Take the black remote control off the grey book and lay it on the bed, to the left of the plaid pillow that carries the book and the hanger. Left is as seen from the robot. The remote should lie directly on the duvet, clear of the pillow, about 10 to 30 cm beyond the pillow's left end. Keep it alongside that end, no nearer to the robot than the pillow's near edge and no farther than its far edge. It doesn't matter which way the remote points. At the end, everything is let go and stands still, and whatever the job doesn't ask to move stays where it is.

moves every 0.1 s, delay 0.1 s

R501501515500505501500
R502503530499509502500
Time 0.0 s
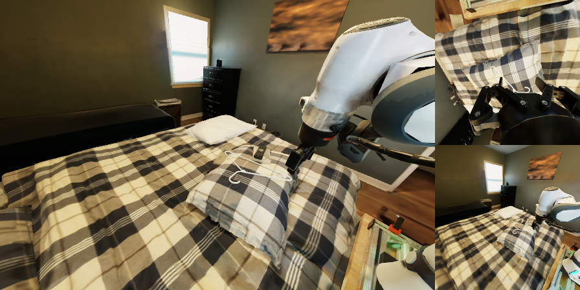C531 R569570337513597520420522445088e645463250

R502502531499509502500
R502503540499512502500
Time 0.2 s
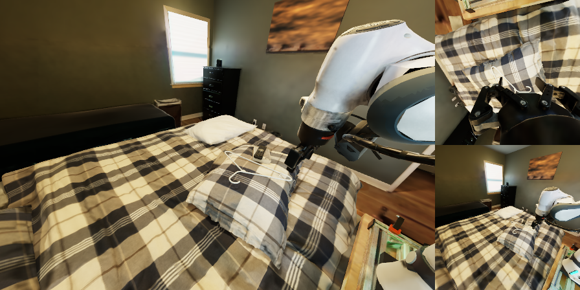C531 R570570340513597519417521448088e644463252

R501503546499513502500
R501503552499515502500
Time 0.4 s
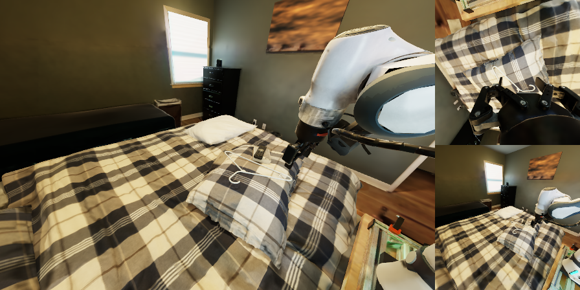C531 R571571346512598517413519454088e640461256

R499503541499512502500
R499504543499512502500
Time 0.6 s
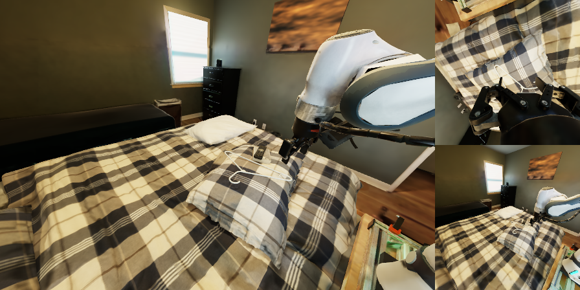C531 R571571351512598516411517458088e638460259

R499504545499513502500
R500504551499515502500
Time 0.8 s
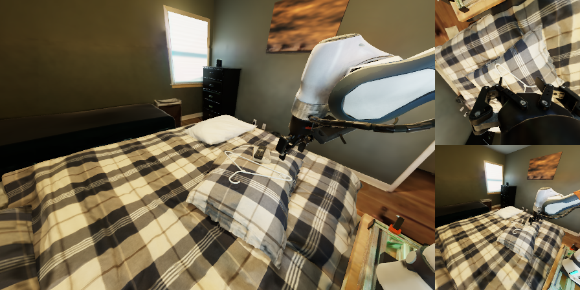C531 R571572356511598514408516463088e635459263

R500503541499512501500
R500505543499512501500
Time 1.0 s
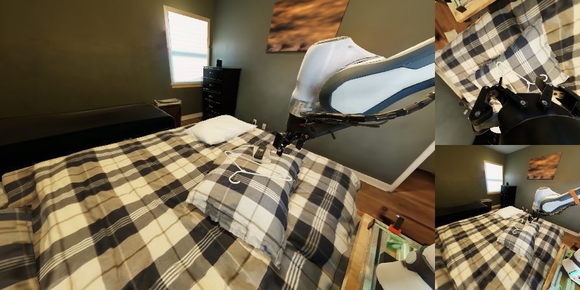C531 R572573362511599512406514470088e633459268

R499505546499513502500
R500506552499515502500
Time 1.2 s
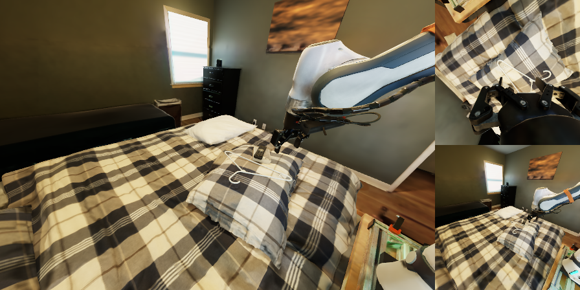C531 R572574368510599511404513477088e630459274

R501504542500511501500
R501506544499512501500
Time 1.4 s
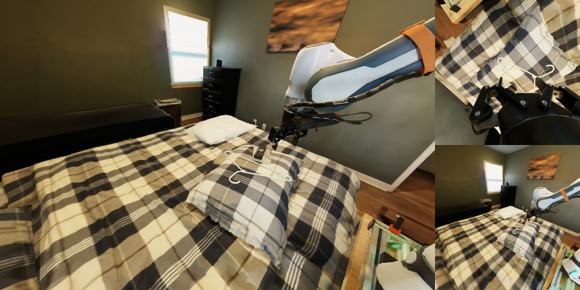C531 R573574374510599509402511482088e628459279

R500507546499513502500
R501507552499515502500
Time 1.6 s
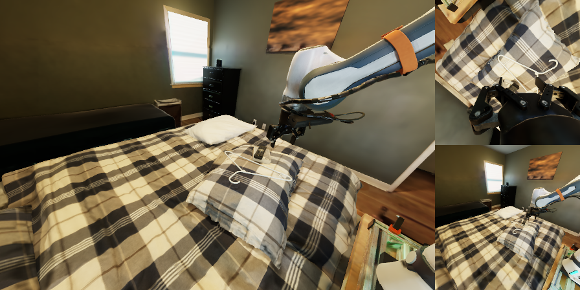C531 R573575380509599508401510488088e627459284

R501506542500511502500
R501507544499512501500
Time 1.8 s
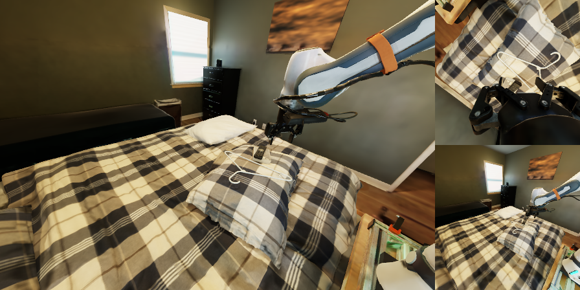C531 R573576385508599507401509494088e625460289

R501508545499513502500
R501508551499515502500
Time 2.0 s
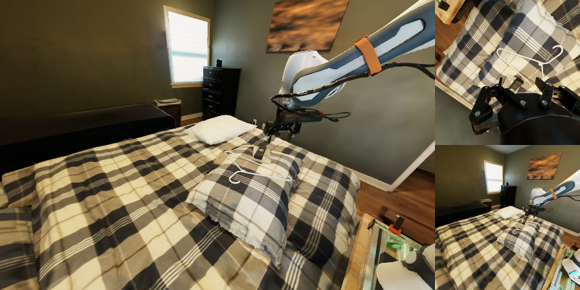C531 R573577391507600506400507500088e624461294

R501507541499512501500
R501509542499513501500
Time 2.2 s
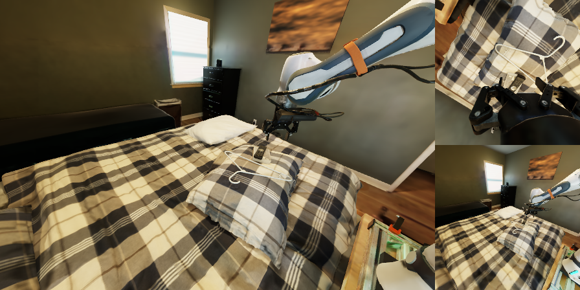C531 R574579397506600506400506507088e623463299

R501510543498514502500
R502511548498515502500
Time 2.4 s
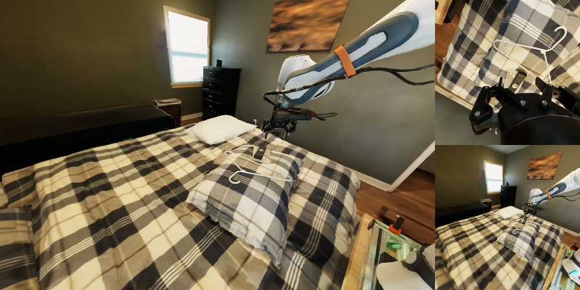C531 R574580403506600505401505513088e622465303

R502509538498512502500
R502512538497513502500
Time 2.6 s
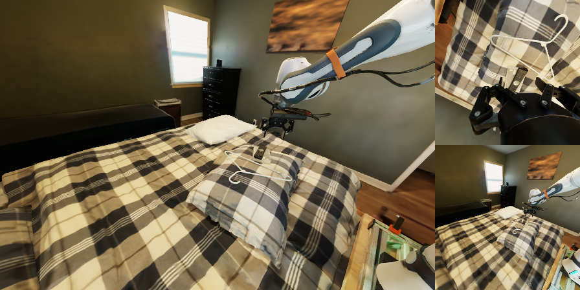C531 R575582407505600505402504517088e621466307

R500514539496514503500
R500514541496515503500
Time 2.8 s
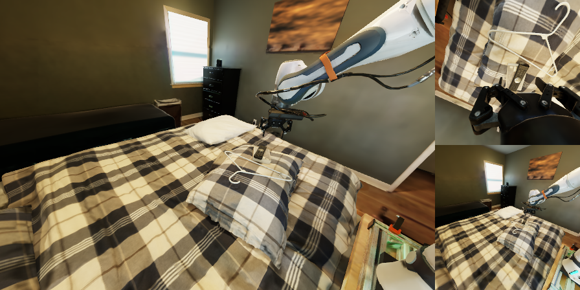C531 R575584412504600504403503523088e620468312

R499512535497512502500
R499513531497511502500
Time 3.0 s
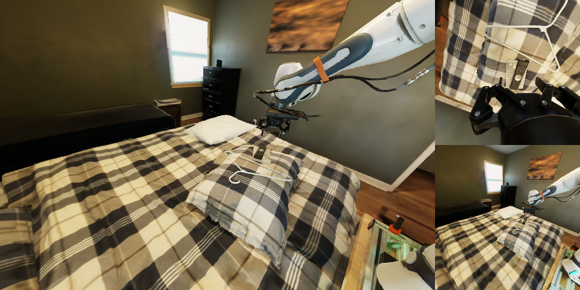C531 R576586419503600503405502530088e619472317

R498514525497510502500
R498513521497510502500
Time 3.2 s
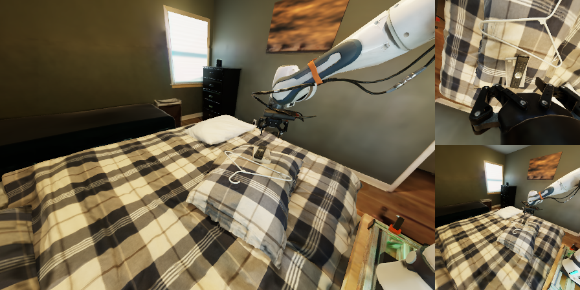C531 R576588421503600503406501533088e619473319

R499511519497509502500
R500509516497508502500
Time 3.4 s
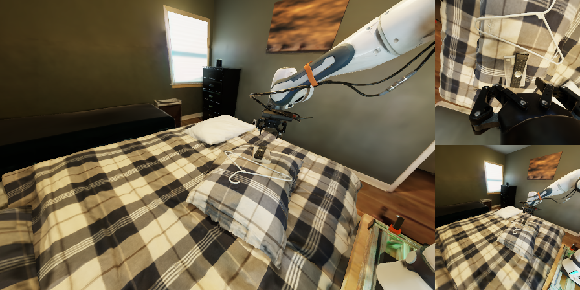C531 R576590424502600502407501536088e618475322

R500507513497506502500
R500505511498506501500
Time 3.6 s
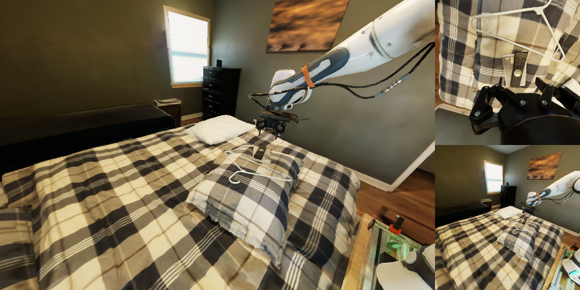C531 R576592425501600502408500539088e618477324

R500504510498505501500
R500504510498505501500
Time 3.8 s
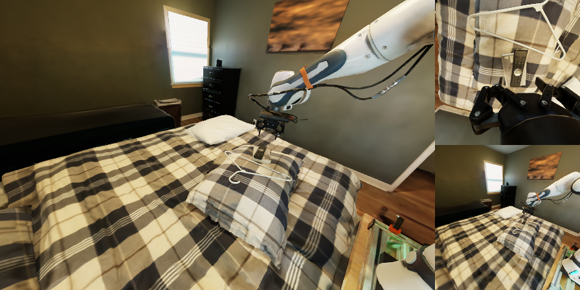C531 R576593427501600502409500541088e617478325

R500504510498505501500
R500503508498505501500
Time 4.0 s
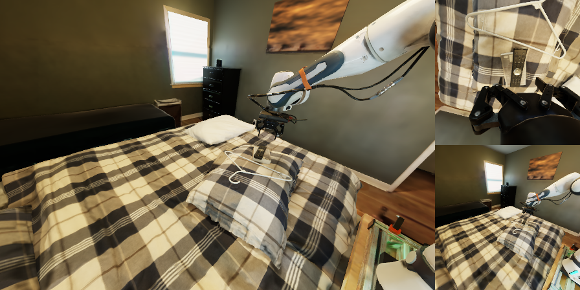C531 R576594428501600502409500542088e617479326

R500501505498504501500
R500500503498503501500
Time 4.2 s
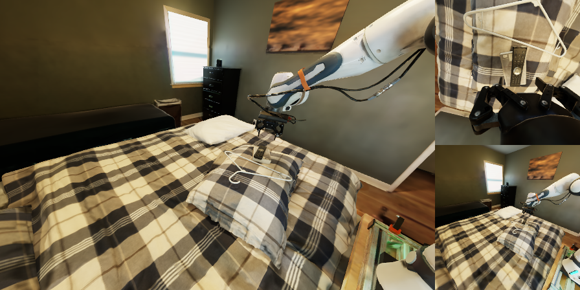C531 R576594429500600501410500543088e617479327

R500499502498502501500
R500498502
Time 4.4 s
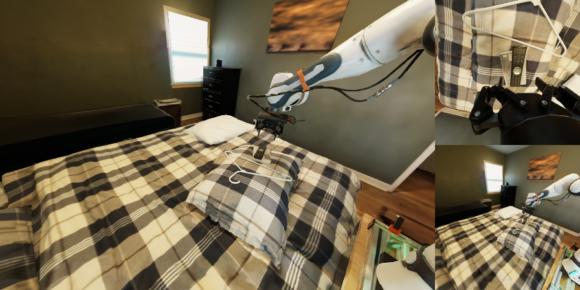C531 R576594429500600501410500543088e617479327

R500498502
R500499502
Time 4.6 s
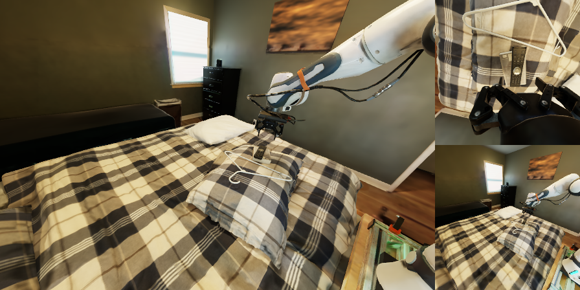C531 R576594429500600501410500544088e617480327

hold
hold
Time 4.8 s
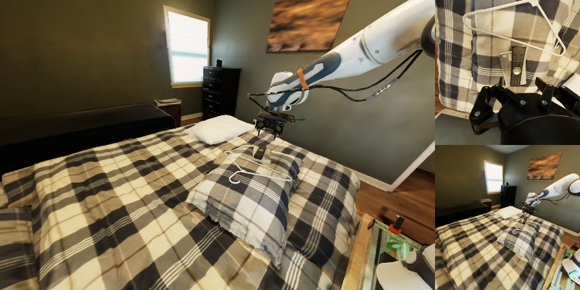C531 R576594429500600500410500544088e617480328

hold
hold
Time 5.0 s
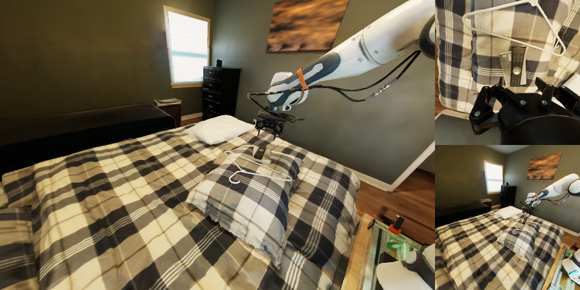C531 R576594429500600500410500545088e617480328

hold
hold
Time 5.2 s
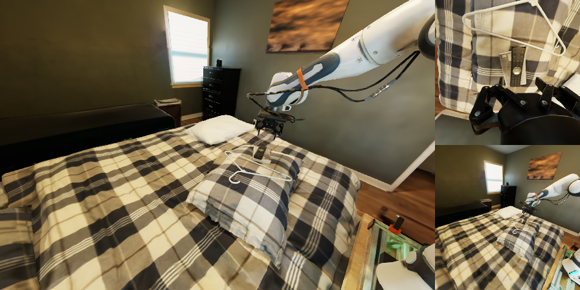C531 R576594429500600500410500545088e617480328

hold
R499513504
R497527509499500500500
R496537513
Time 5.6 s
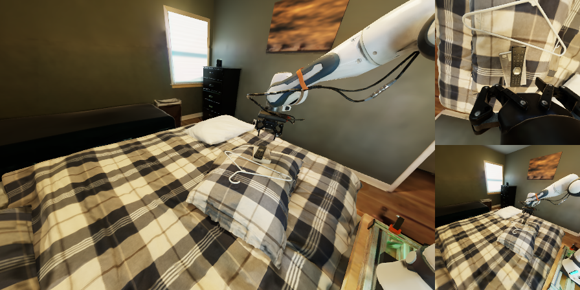C531 R576597429500600498411501545088e617482330

R496544514
R496544513
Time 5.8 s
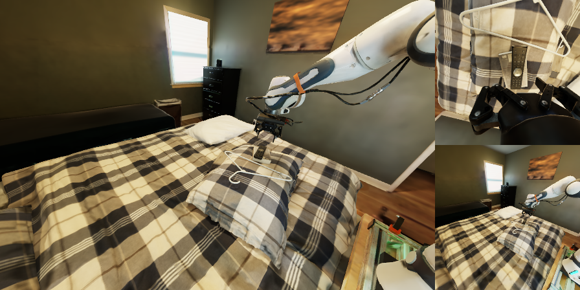C531 R575604431500600497411501545088e616485333

R496539511501500500500
R497532509
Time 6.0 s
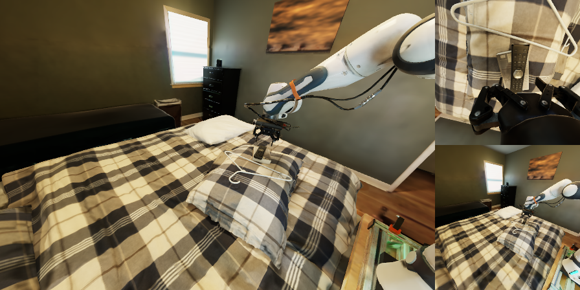C531 R575609431500600496411501545088e615488335

R497522508
R497517507
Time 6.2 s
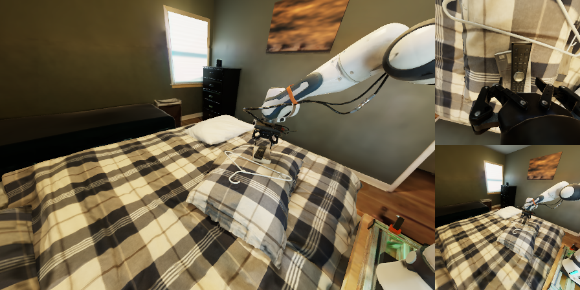C531 R575613431500600496411502545088e615490337

R497513506
R497512505
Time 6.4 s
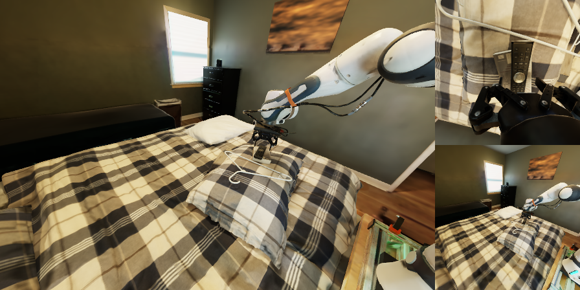C531 R575615432500600496411502545088e614491338

R498511505
R498511505
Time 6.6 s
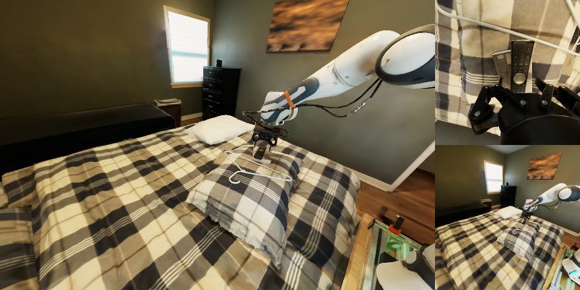C531 R575617432499600496411502545088e614492338

R498511505
R498512505
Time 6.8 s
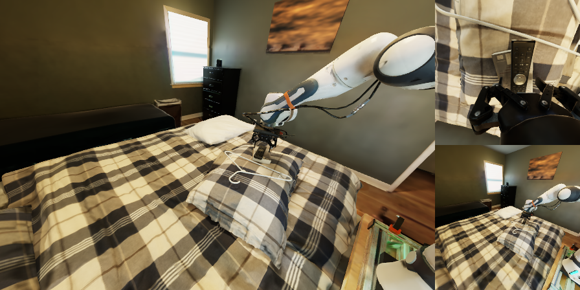C531 R575618432499600496411501545088e614493339

R498510505
R498507505502499500460
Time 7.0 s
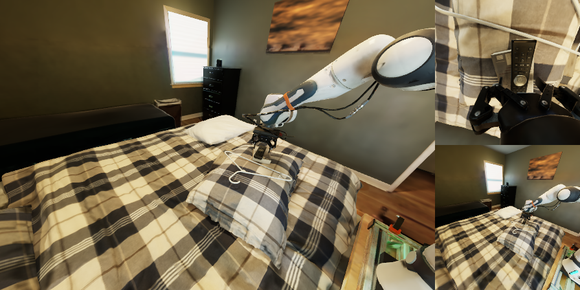C531 R575620432499600495411501545087e614494339

R498503505503499499460
R498501505503499499460
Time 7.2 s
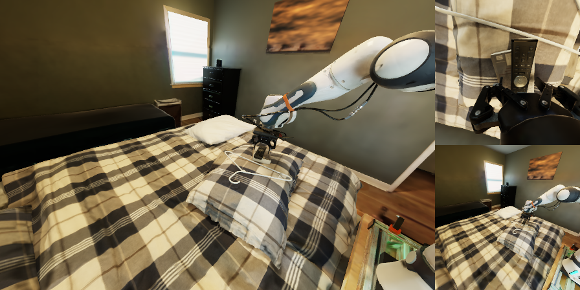C531 R575620432499600495411501545075e614494340

R498501504503499499460
R498501504503499499460
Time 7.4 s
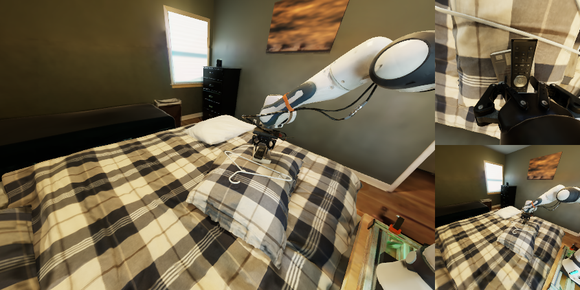C531 R575620432499600496411501545052e614494340

R499501503502499499460
R500501501501499499460
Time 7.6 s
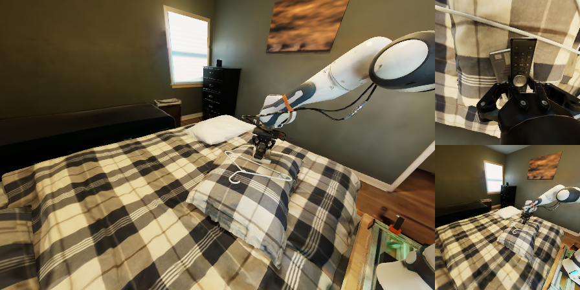C531 R574620433499600497411501545049e613494339

R500501501501500499460
R501501501501500500460
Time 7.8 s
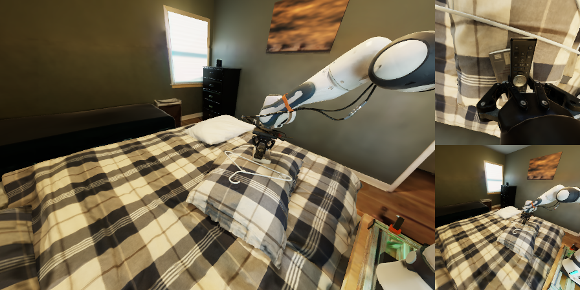C531 R574620433500600497411501545049e613494339

hold
hold
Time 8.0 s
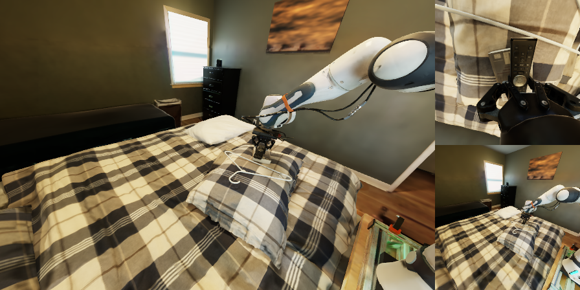C531 R574620433500600498411501545049e613494339

R501501499
R501501499
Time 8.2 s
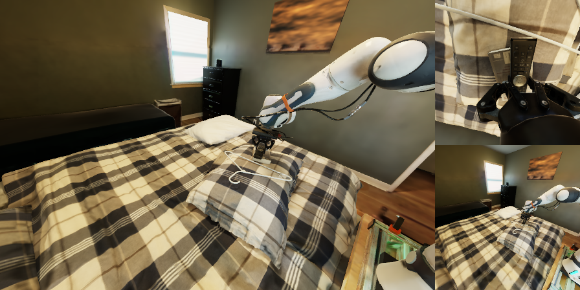C531 R574620433500600498411501545049e613494339

R501501499
R501501498
R501501498
R501501498
R501501498
R501501498
R501500498
R501500498
R501487498
R500474497
R491459482500496500490
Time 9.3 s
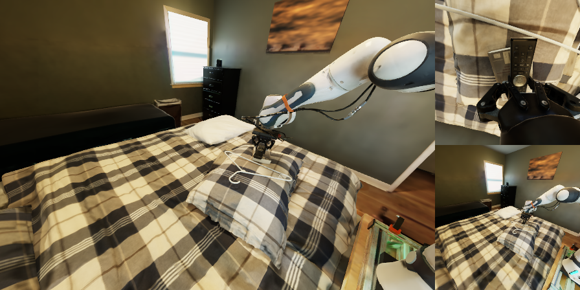C531 R574619434499600499411500545049e613494339

R483446466500492500490
R476450452500490500490
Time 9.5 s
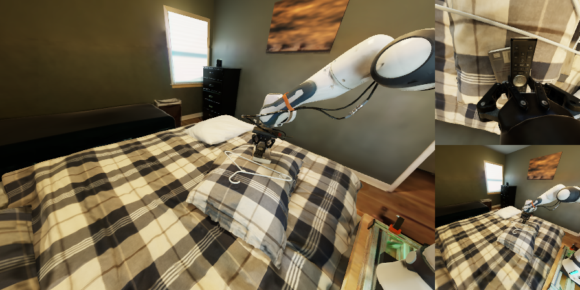C531 R572616432499600500410499544049e613491337

R474459445500488499490
R477470443500487499490
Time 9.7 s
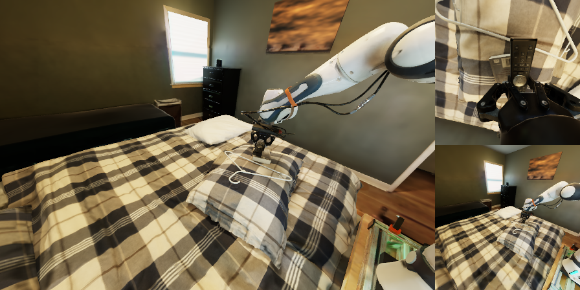C531 R566609424499600500407499538049e613485331

R485479455500490499490
R486485459500490500490
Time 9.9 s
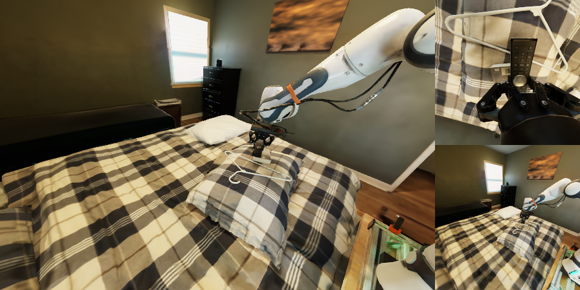C531 R564608418500600500406500534049e613482328

R485487460501490500490
R481488457501488501490
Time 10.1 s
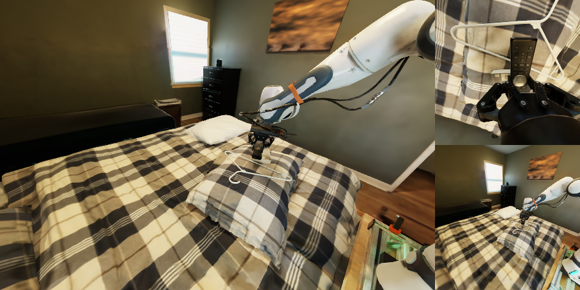C531 R562607414500600500405500531049e612480326

R483488463501490501490
R482487462501489501490
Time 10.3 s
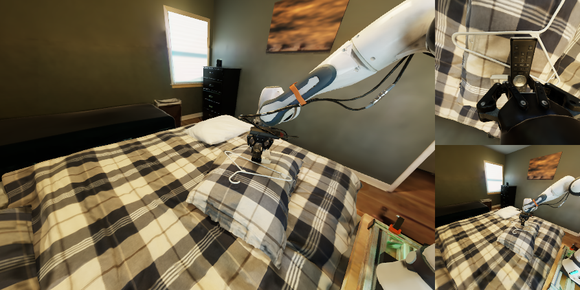C531 R558608407499600500403499526049e612478323

R482487461502489500490
R480488458502488500490
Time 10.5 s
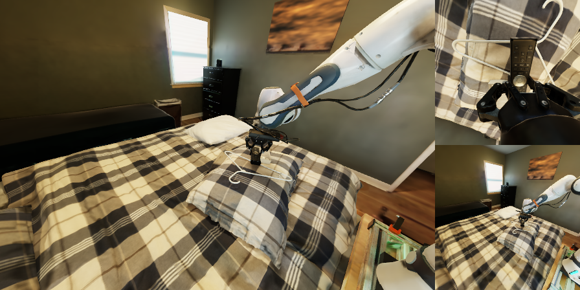C531 R555608401499600501402499521049e611476321

R484488465502490500490
R483488464502490500490
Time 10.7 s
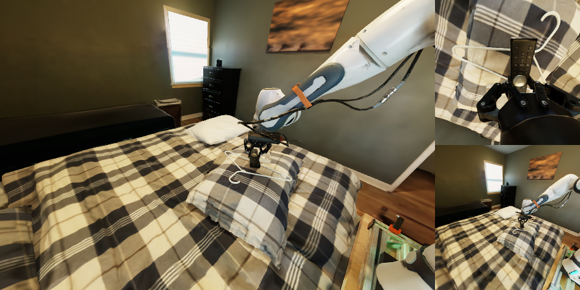C531 R552608397499600501402499517049e611475319

R483488463502489500490
R480488459502489500490
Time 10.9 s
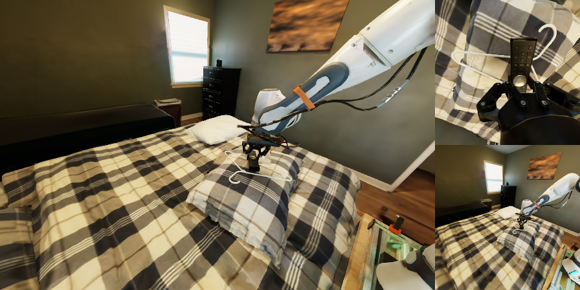C531 R549608392499600502401499513049e611474317

R483488466502491501490
R483488465502491501490
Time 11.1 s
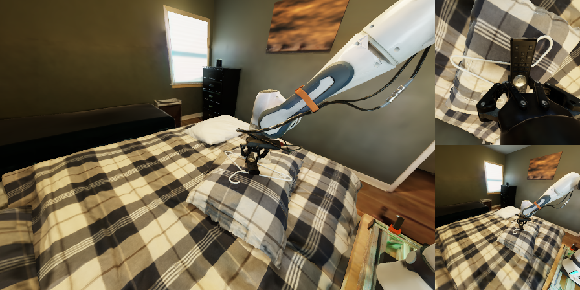C531 R545608385498600503400498507049e610473314

R482488464502490500490
R480488461502489500490
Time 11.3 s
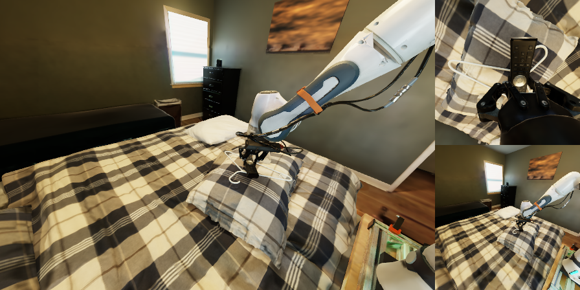C531 R542609380498600503400498502049e609472312

R483488468502491500490
R483488467502492500490
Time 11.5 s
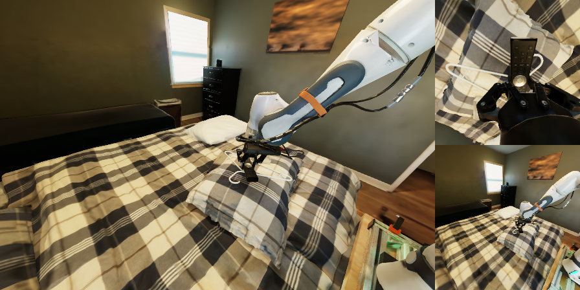C531 R540609376498600503400498498049e609471311

R482488465502491500490
R479489461502490500490
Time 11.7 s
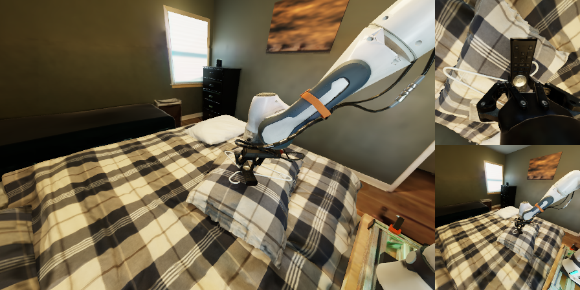C531 R537609371498600504400498494049e608470309

R483489468502492500490
R482489467503492500490
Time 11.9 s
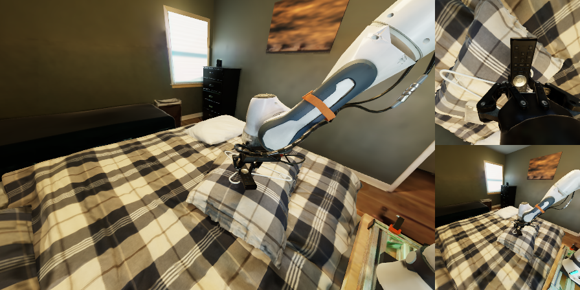C531 R533609364497600504401498488049e608470307

R481489467503492500490
R479489463503491500490
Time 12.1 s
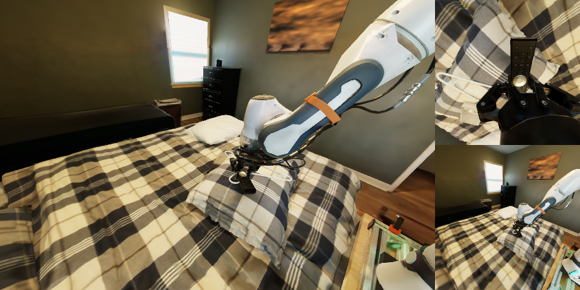C531 R530609359497600505401498484049e607469306

R483489469502492500490
R482489468502492501490
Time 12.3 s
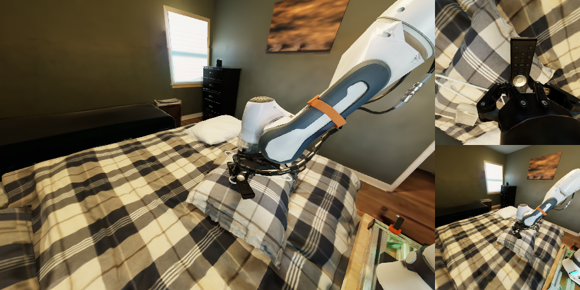C531 R527609353497600505402498479049e606469304

R481490468503492501490
R479491464503491500490
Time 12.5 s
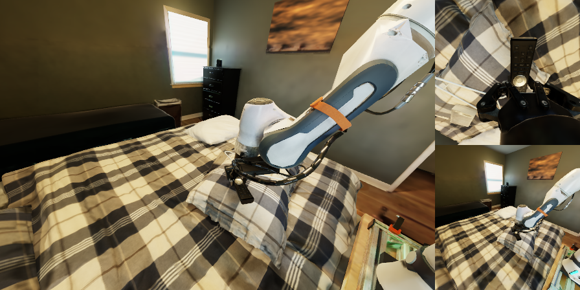C531 R525609350496600505403497476049e605469303

R483491470502492500490
R481492469502492500490
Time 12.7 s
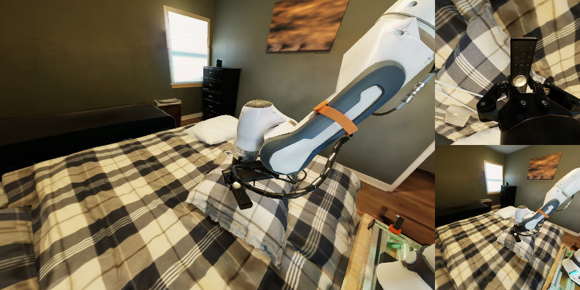C531 R521610343496600506404498471049e604469302

R480493468503491500490
R477495465503491501490
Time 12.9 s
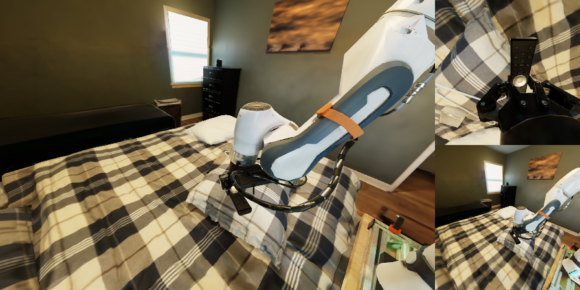C531 R519610338495600507406498466049e603469300

R480496470502493501490
R479499470502492500490
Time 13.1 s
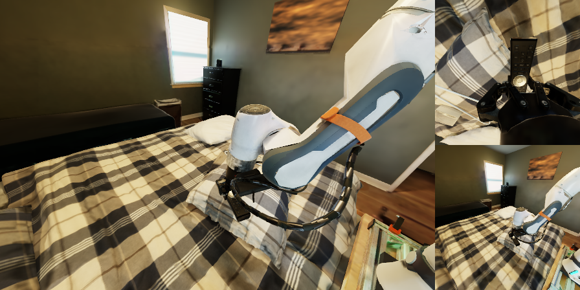C531 R516610334495600507407498463049e602469300

R478503470502491500490
R474506466502490500490
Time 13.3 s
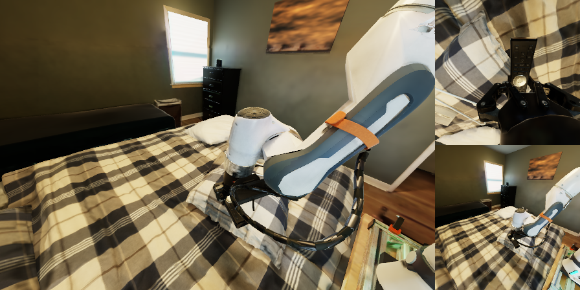C531 R514611329495600508409498459049e601469299

R477505472501493501490
R475507472501493501490
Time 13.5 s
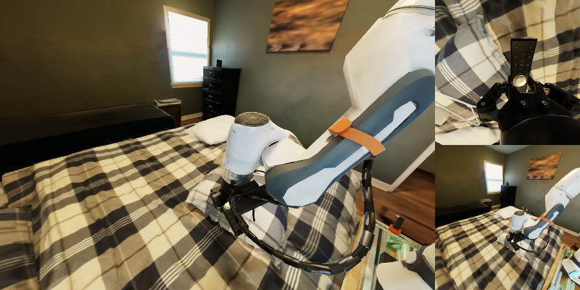C531 R511613322494599508411498454049e599470298

R473509473502492501490
R470512470502491500490
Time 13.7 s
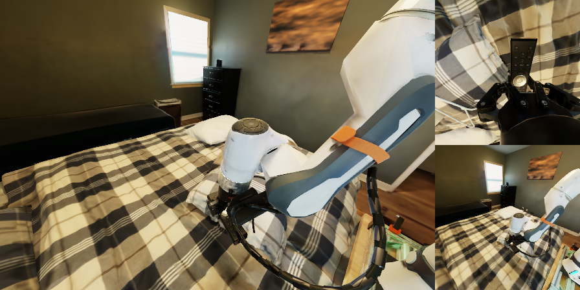C531 R509615317493599508413498450049e597471298

R473510476502493500490
R473514477502492500490
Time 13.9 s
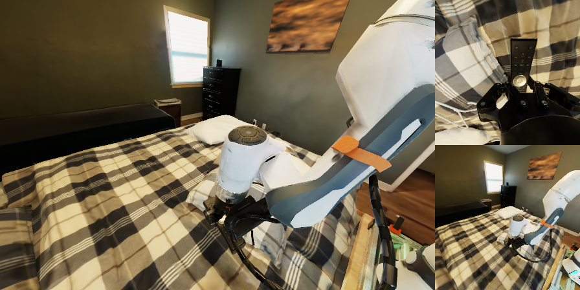C531 R507617313493599508415498447049e594473298

R472518479502492501490
R471522477502491501490
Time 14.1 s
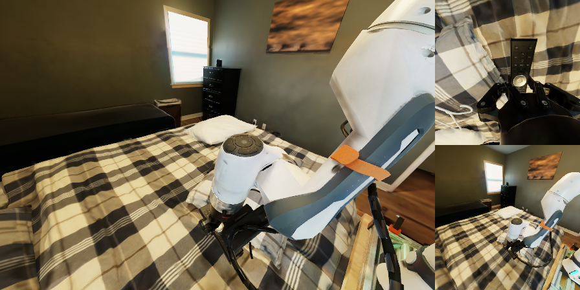C531 R504620308492599509418499443049e591475298

R474518483502493500490
R474522484502493500490
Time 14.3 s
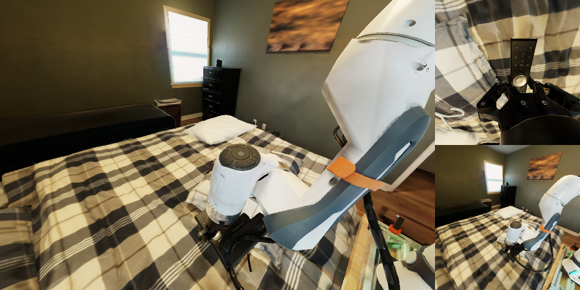C531 R502623304492599508420499440049e588477298

R474526485503492501490
R473531483503491501490
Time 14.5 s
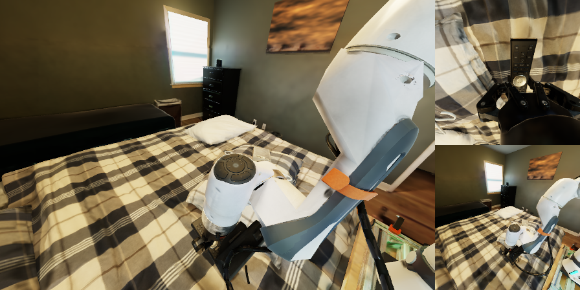C531 R499628300491599509423499436049e583480297

R476526487502493501490
R477529488502493501490
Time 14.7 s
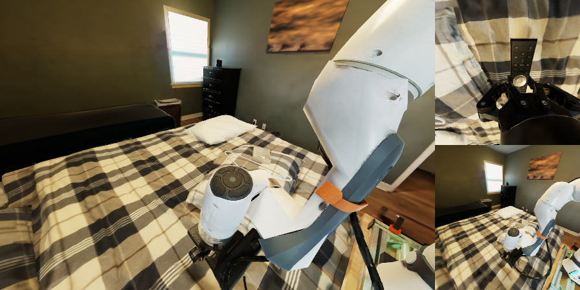C531 R498632297491599509426499433049e580483297

R476532491503494501490
R477535491503494501490
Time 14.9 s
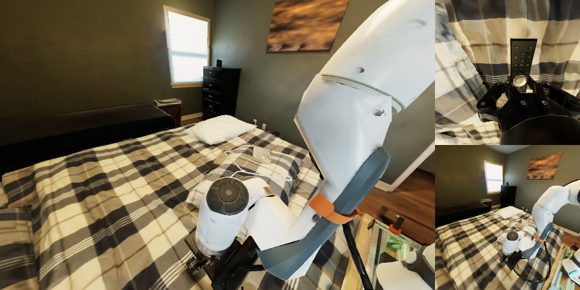C531 R496638295491599509428499430049e576487296

R478530493503495501490
R480528496502497501490
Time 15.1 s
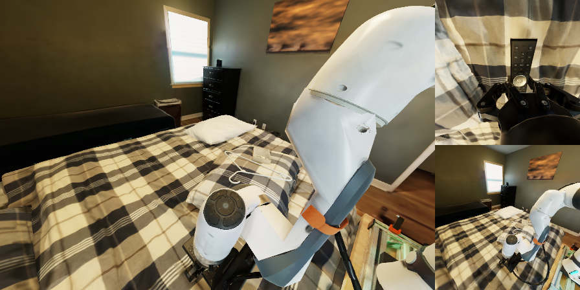C531 R496643293491599508430500429049e573490296

R481524500502498501490
R482521503
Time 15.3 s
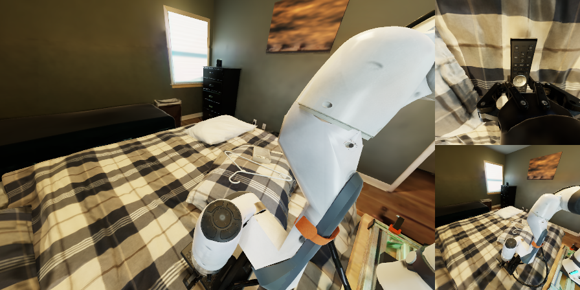C531 R495648291491599508431500428049e570494295

R483517503503500501490
R484514503503500502490
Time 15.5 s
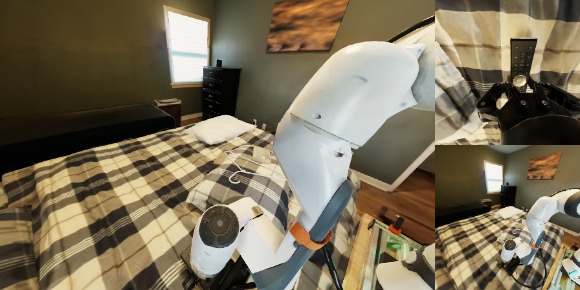C531 R494651291491599508431500428049e568497295

R484510503503500502490
R485508503
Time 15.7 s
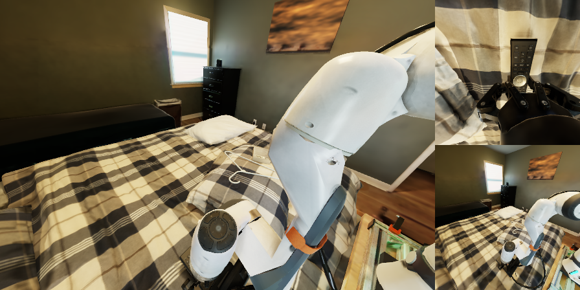C531 R494653290491599508431500427049e567498294

R486506504
R486506504
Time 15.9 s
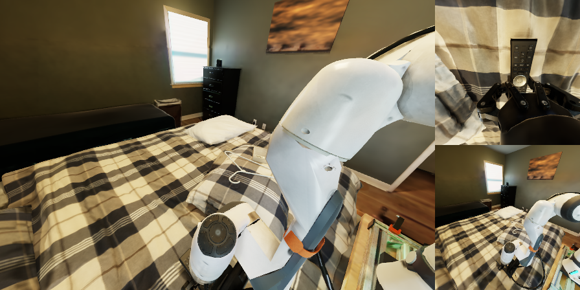C531 R493654290490599509431500427049e566500294

R486506504
R487504505
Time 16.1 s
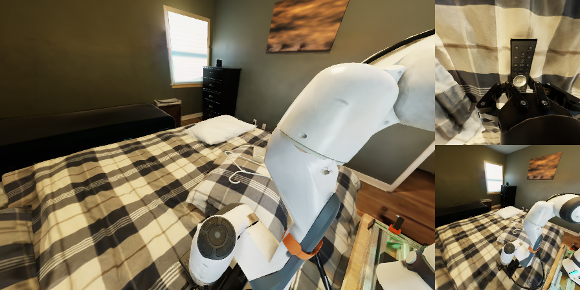C531 R493656290490599509431500428049e565501293

R487501505
R488499506
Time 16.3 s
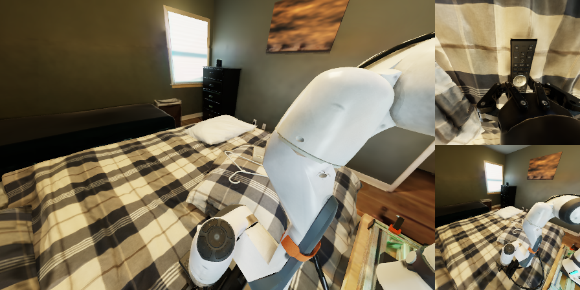C531 R493657290490599509431500428049e565502293

R488497506
R488496506
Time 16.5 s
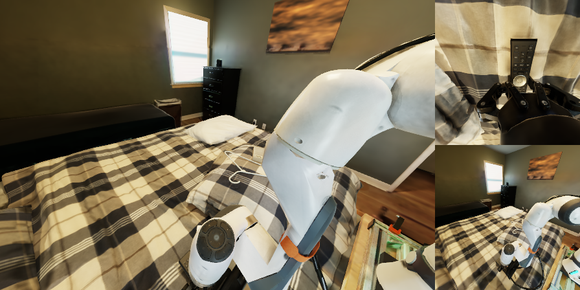C531 R493657290490599509431500427049e564502293

R488496505
R490497504
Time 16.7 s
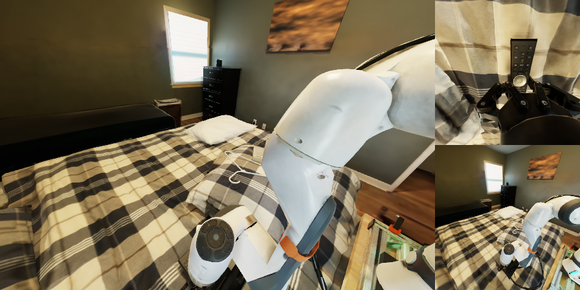C531 R491656291489599510431499427049e564502293

R494498503
R498500502
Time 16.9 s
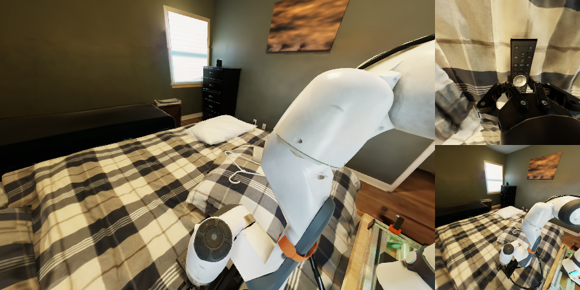C531 R490656291488599510431499427049e564502293

R501500502
R502500502
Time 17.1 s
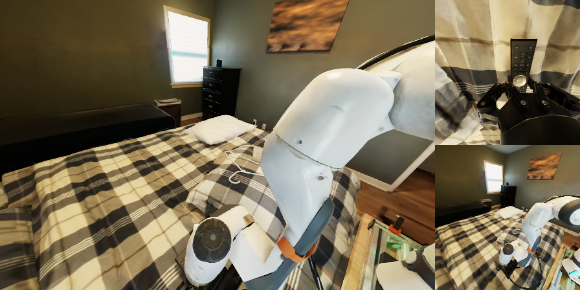C531 R490656291489599510431500427049e564502292

R502500501
hold
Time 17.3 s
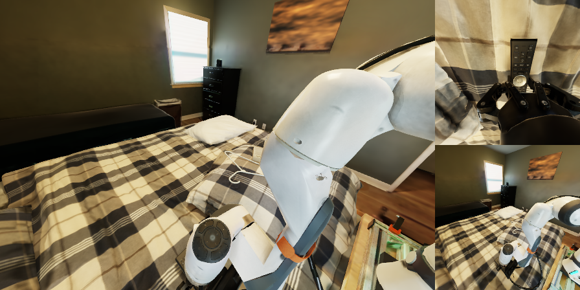C531 R490656291489599511431500427049e564502292

hold
R500502500
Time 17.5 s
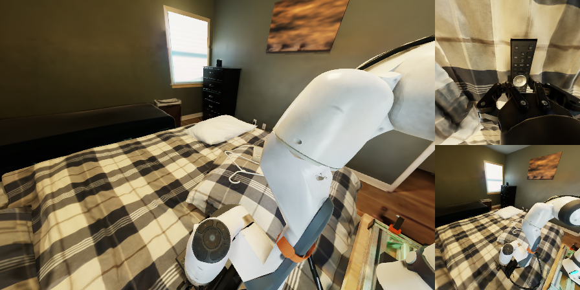C531 R490657291489599511431501428049e564503292

R500505500
R500507499
R500509499
R500511499
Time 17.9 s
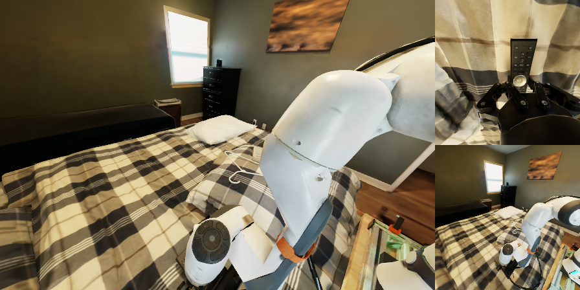C531 R490657291489599511431501428049e564503292

R500512499
R500500500
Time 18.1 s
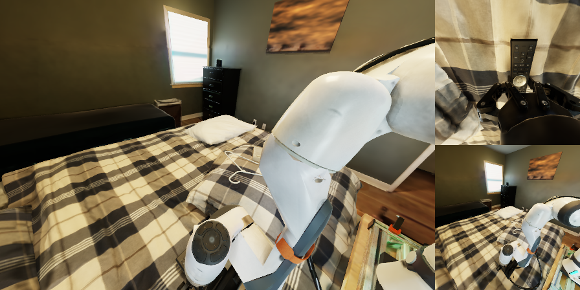C531 R490658291489599511431501428049e563503292

R500500500
hold
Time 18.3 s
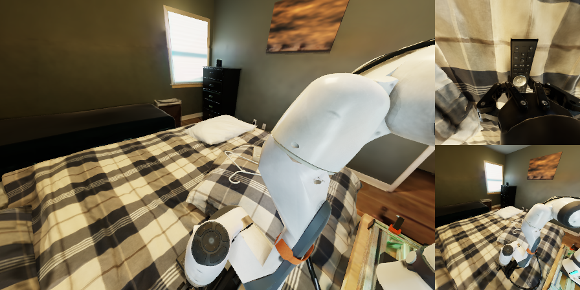C531 R490658291489599511431501428049e563503292

hold
R500499500500500500523
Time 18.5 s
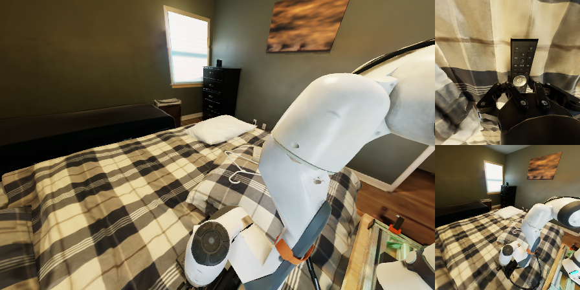C531 R490658291489599511431501428049e563503292

R500499500500500500523
R500499500500500500523
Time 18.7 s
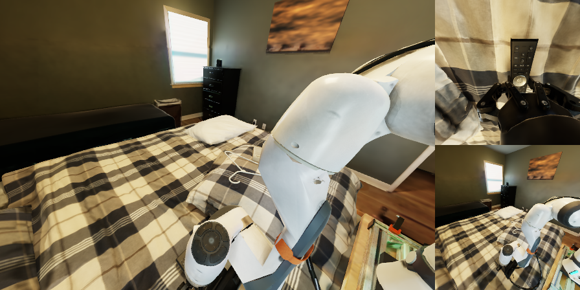C531 R490658291489599511431501428055e563503292

R501499500500500500516
R501500500500500500507
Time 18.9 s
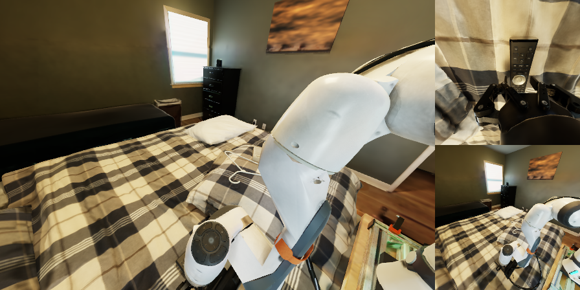C531 R490658291489599512431501428072e563503292

hold
hold
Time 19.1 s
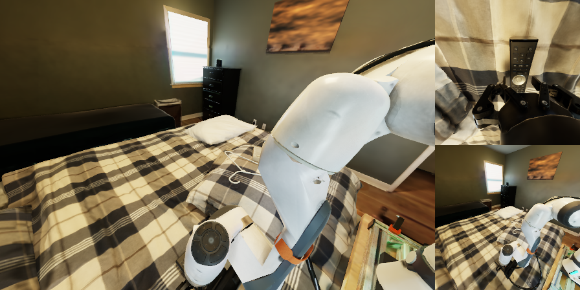C531 R490658292489599512431501428071e563503292

hold
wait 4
R503486497500500500517
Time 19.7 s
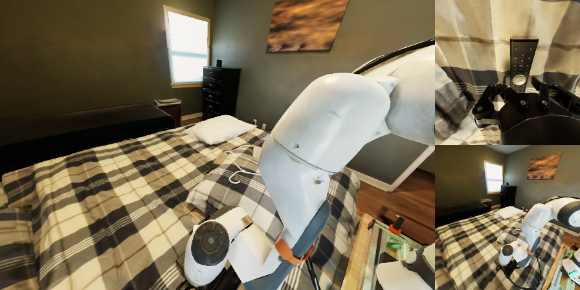C531 R490658292489599512431501427072e563503292

R504473496500500500517
R507451493500500500514
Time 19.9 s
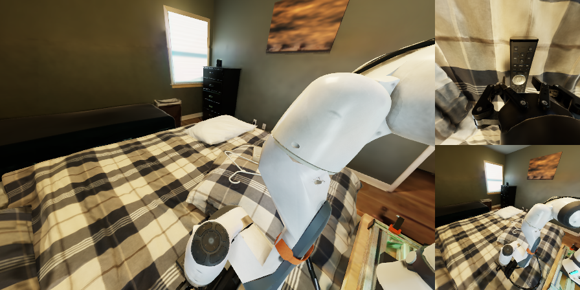C531 R489656291489599512431501427083e564502291

R511434491499500499505
R515426491
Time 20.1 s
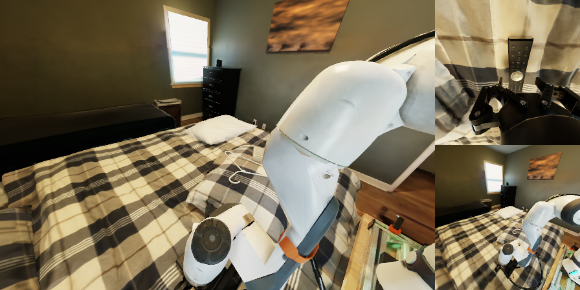C531 R489649290488599512431500428088e567497291

R518424493
R518446497
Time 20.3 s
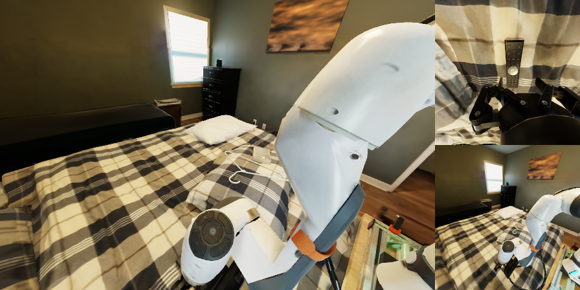C531 R489638288488599512431500428088e572490291

R517468500
R515487500
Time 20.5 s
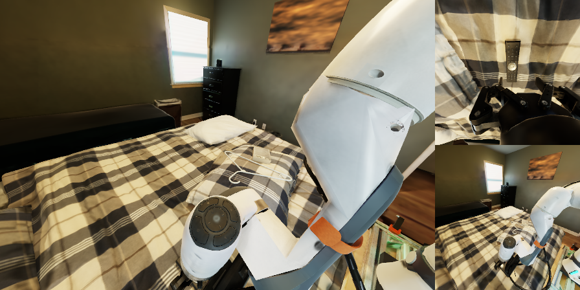C531 R490631288487598513431500428088e576485290

R511498500
R508500500
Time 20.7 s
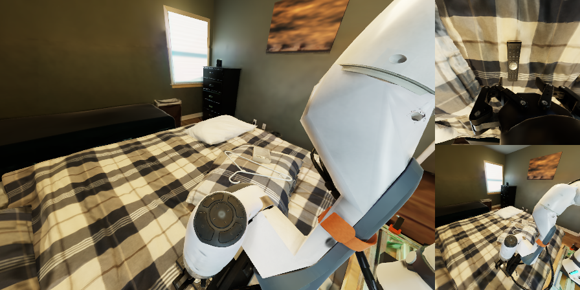C531 R492631288488598513431501428088e577484290

R505499500
R503498501
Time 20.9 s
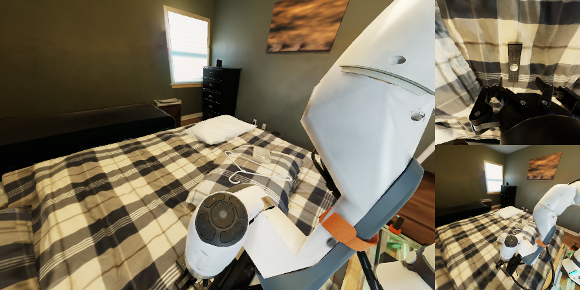C531 R493631288489599512431501428088e578484291

R501498501
R501498500
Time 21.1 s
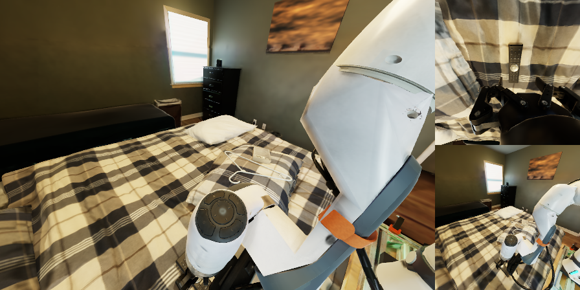C531 R493631288490599511431501427088e578484291

R500498499
hold
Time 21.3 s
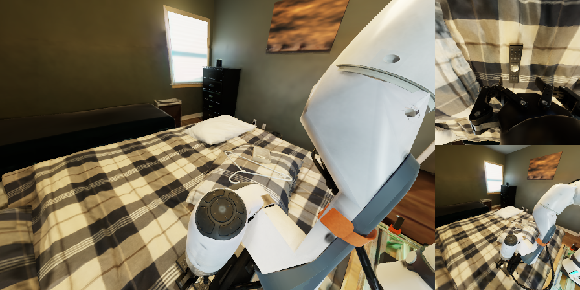C531 R493631288490599511431501427088e578484292

hold
hold
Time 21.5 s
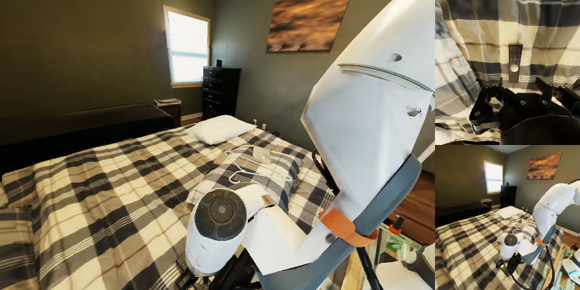C531 R493630288490599511431501427088e578483292

hold
hold
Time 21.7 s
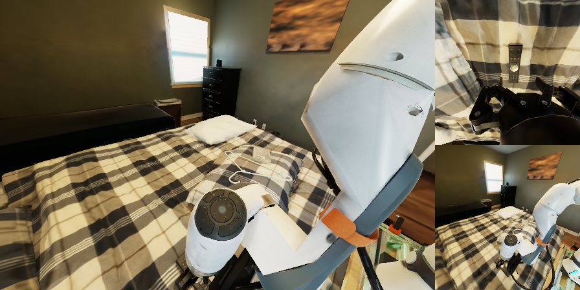C531 R493630288490599511431501427088e578483292

hold
hold
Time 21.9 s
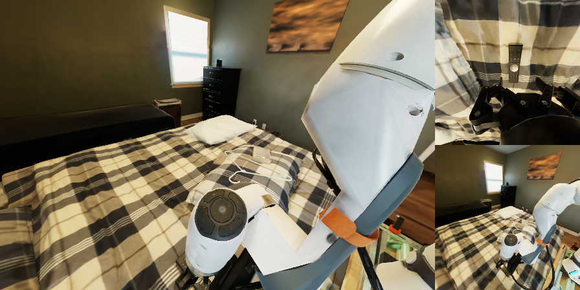C531 R493630288490599511431501427088e578483292

hold
hold
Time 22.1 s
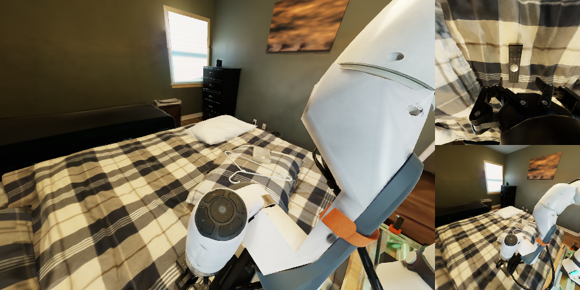C531 R493630288490599511431501427088e578483292

hold
hold
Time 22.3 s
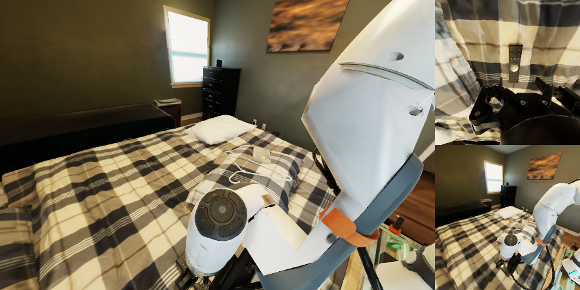C531 R493630288490599511431501427088e578483292

hold
hold
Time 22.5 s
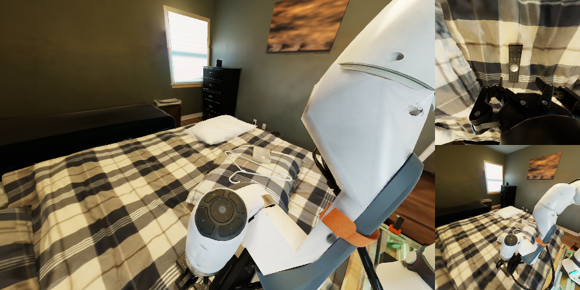C531 R493630288490599511431501427088e578483292

hold
hold
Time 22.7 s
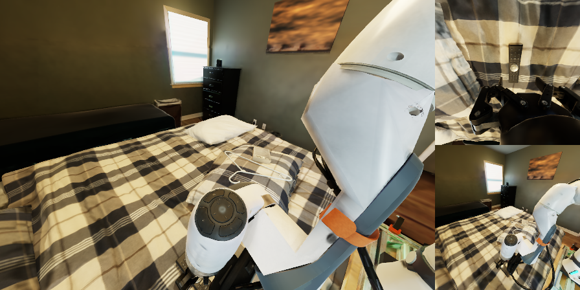C531 R493630288490599511431501427088e578483292

done
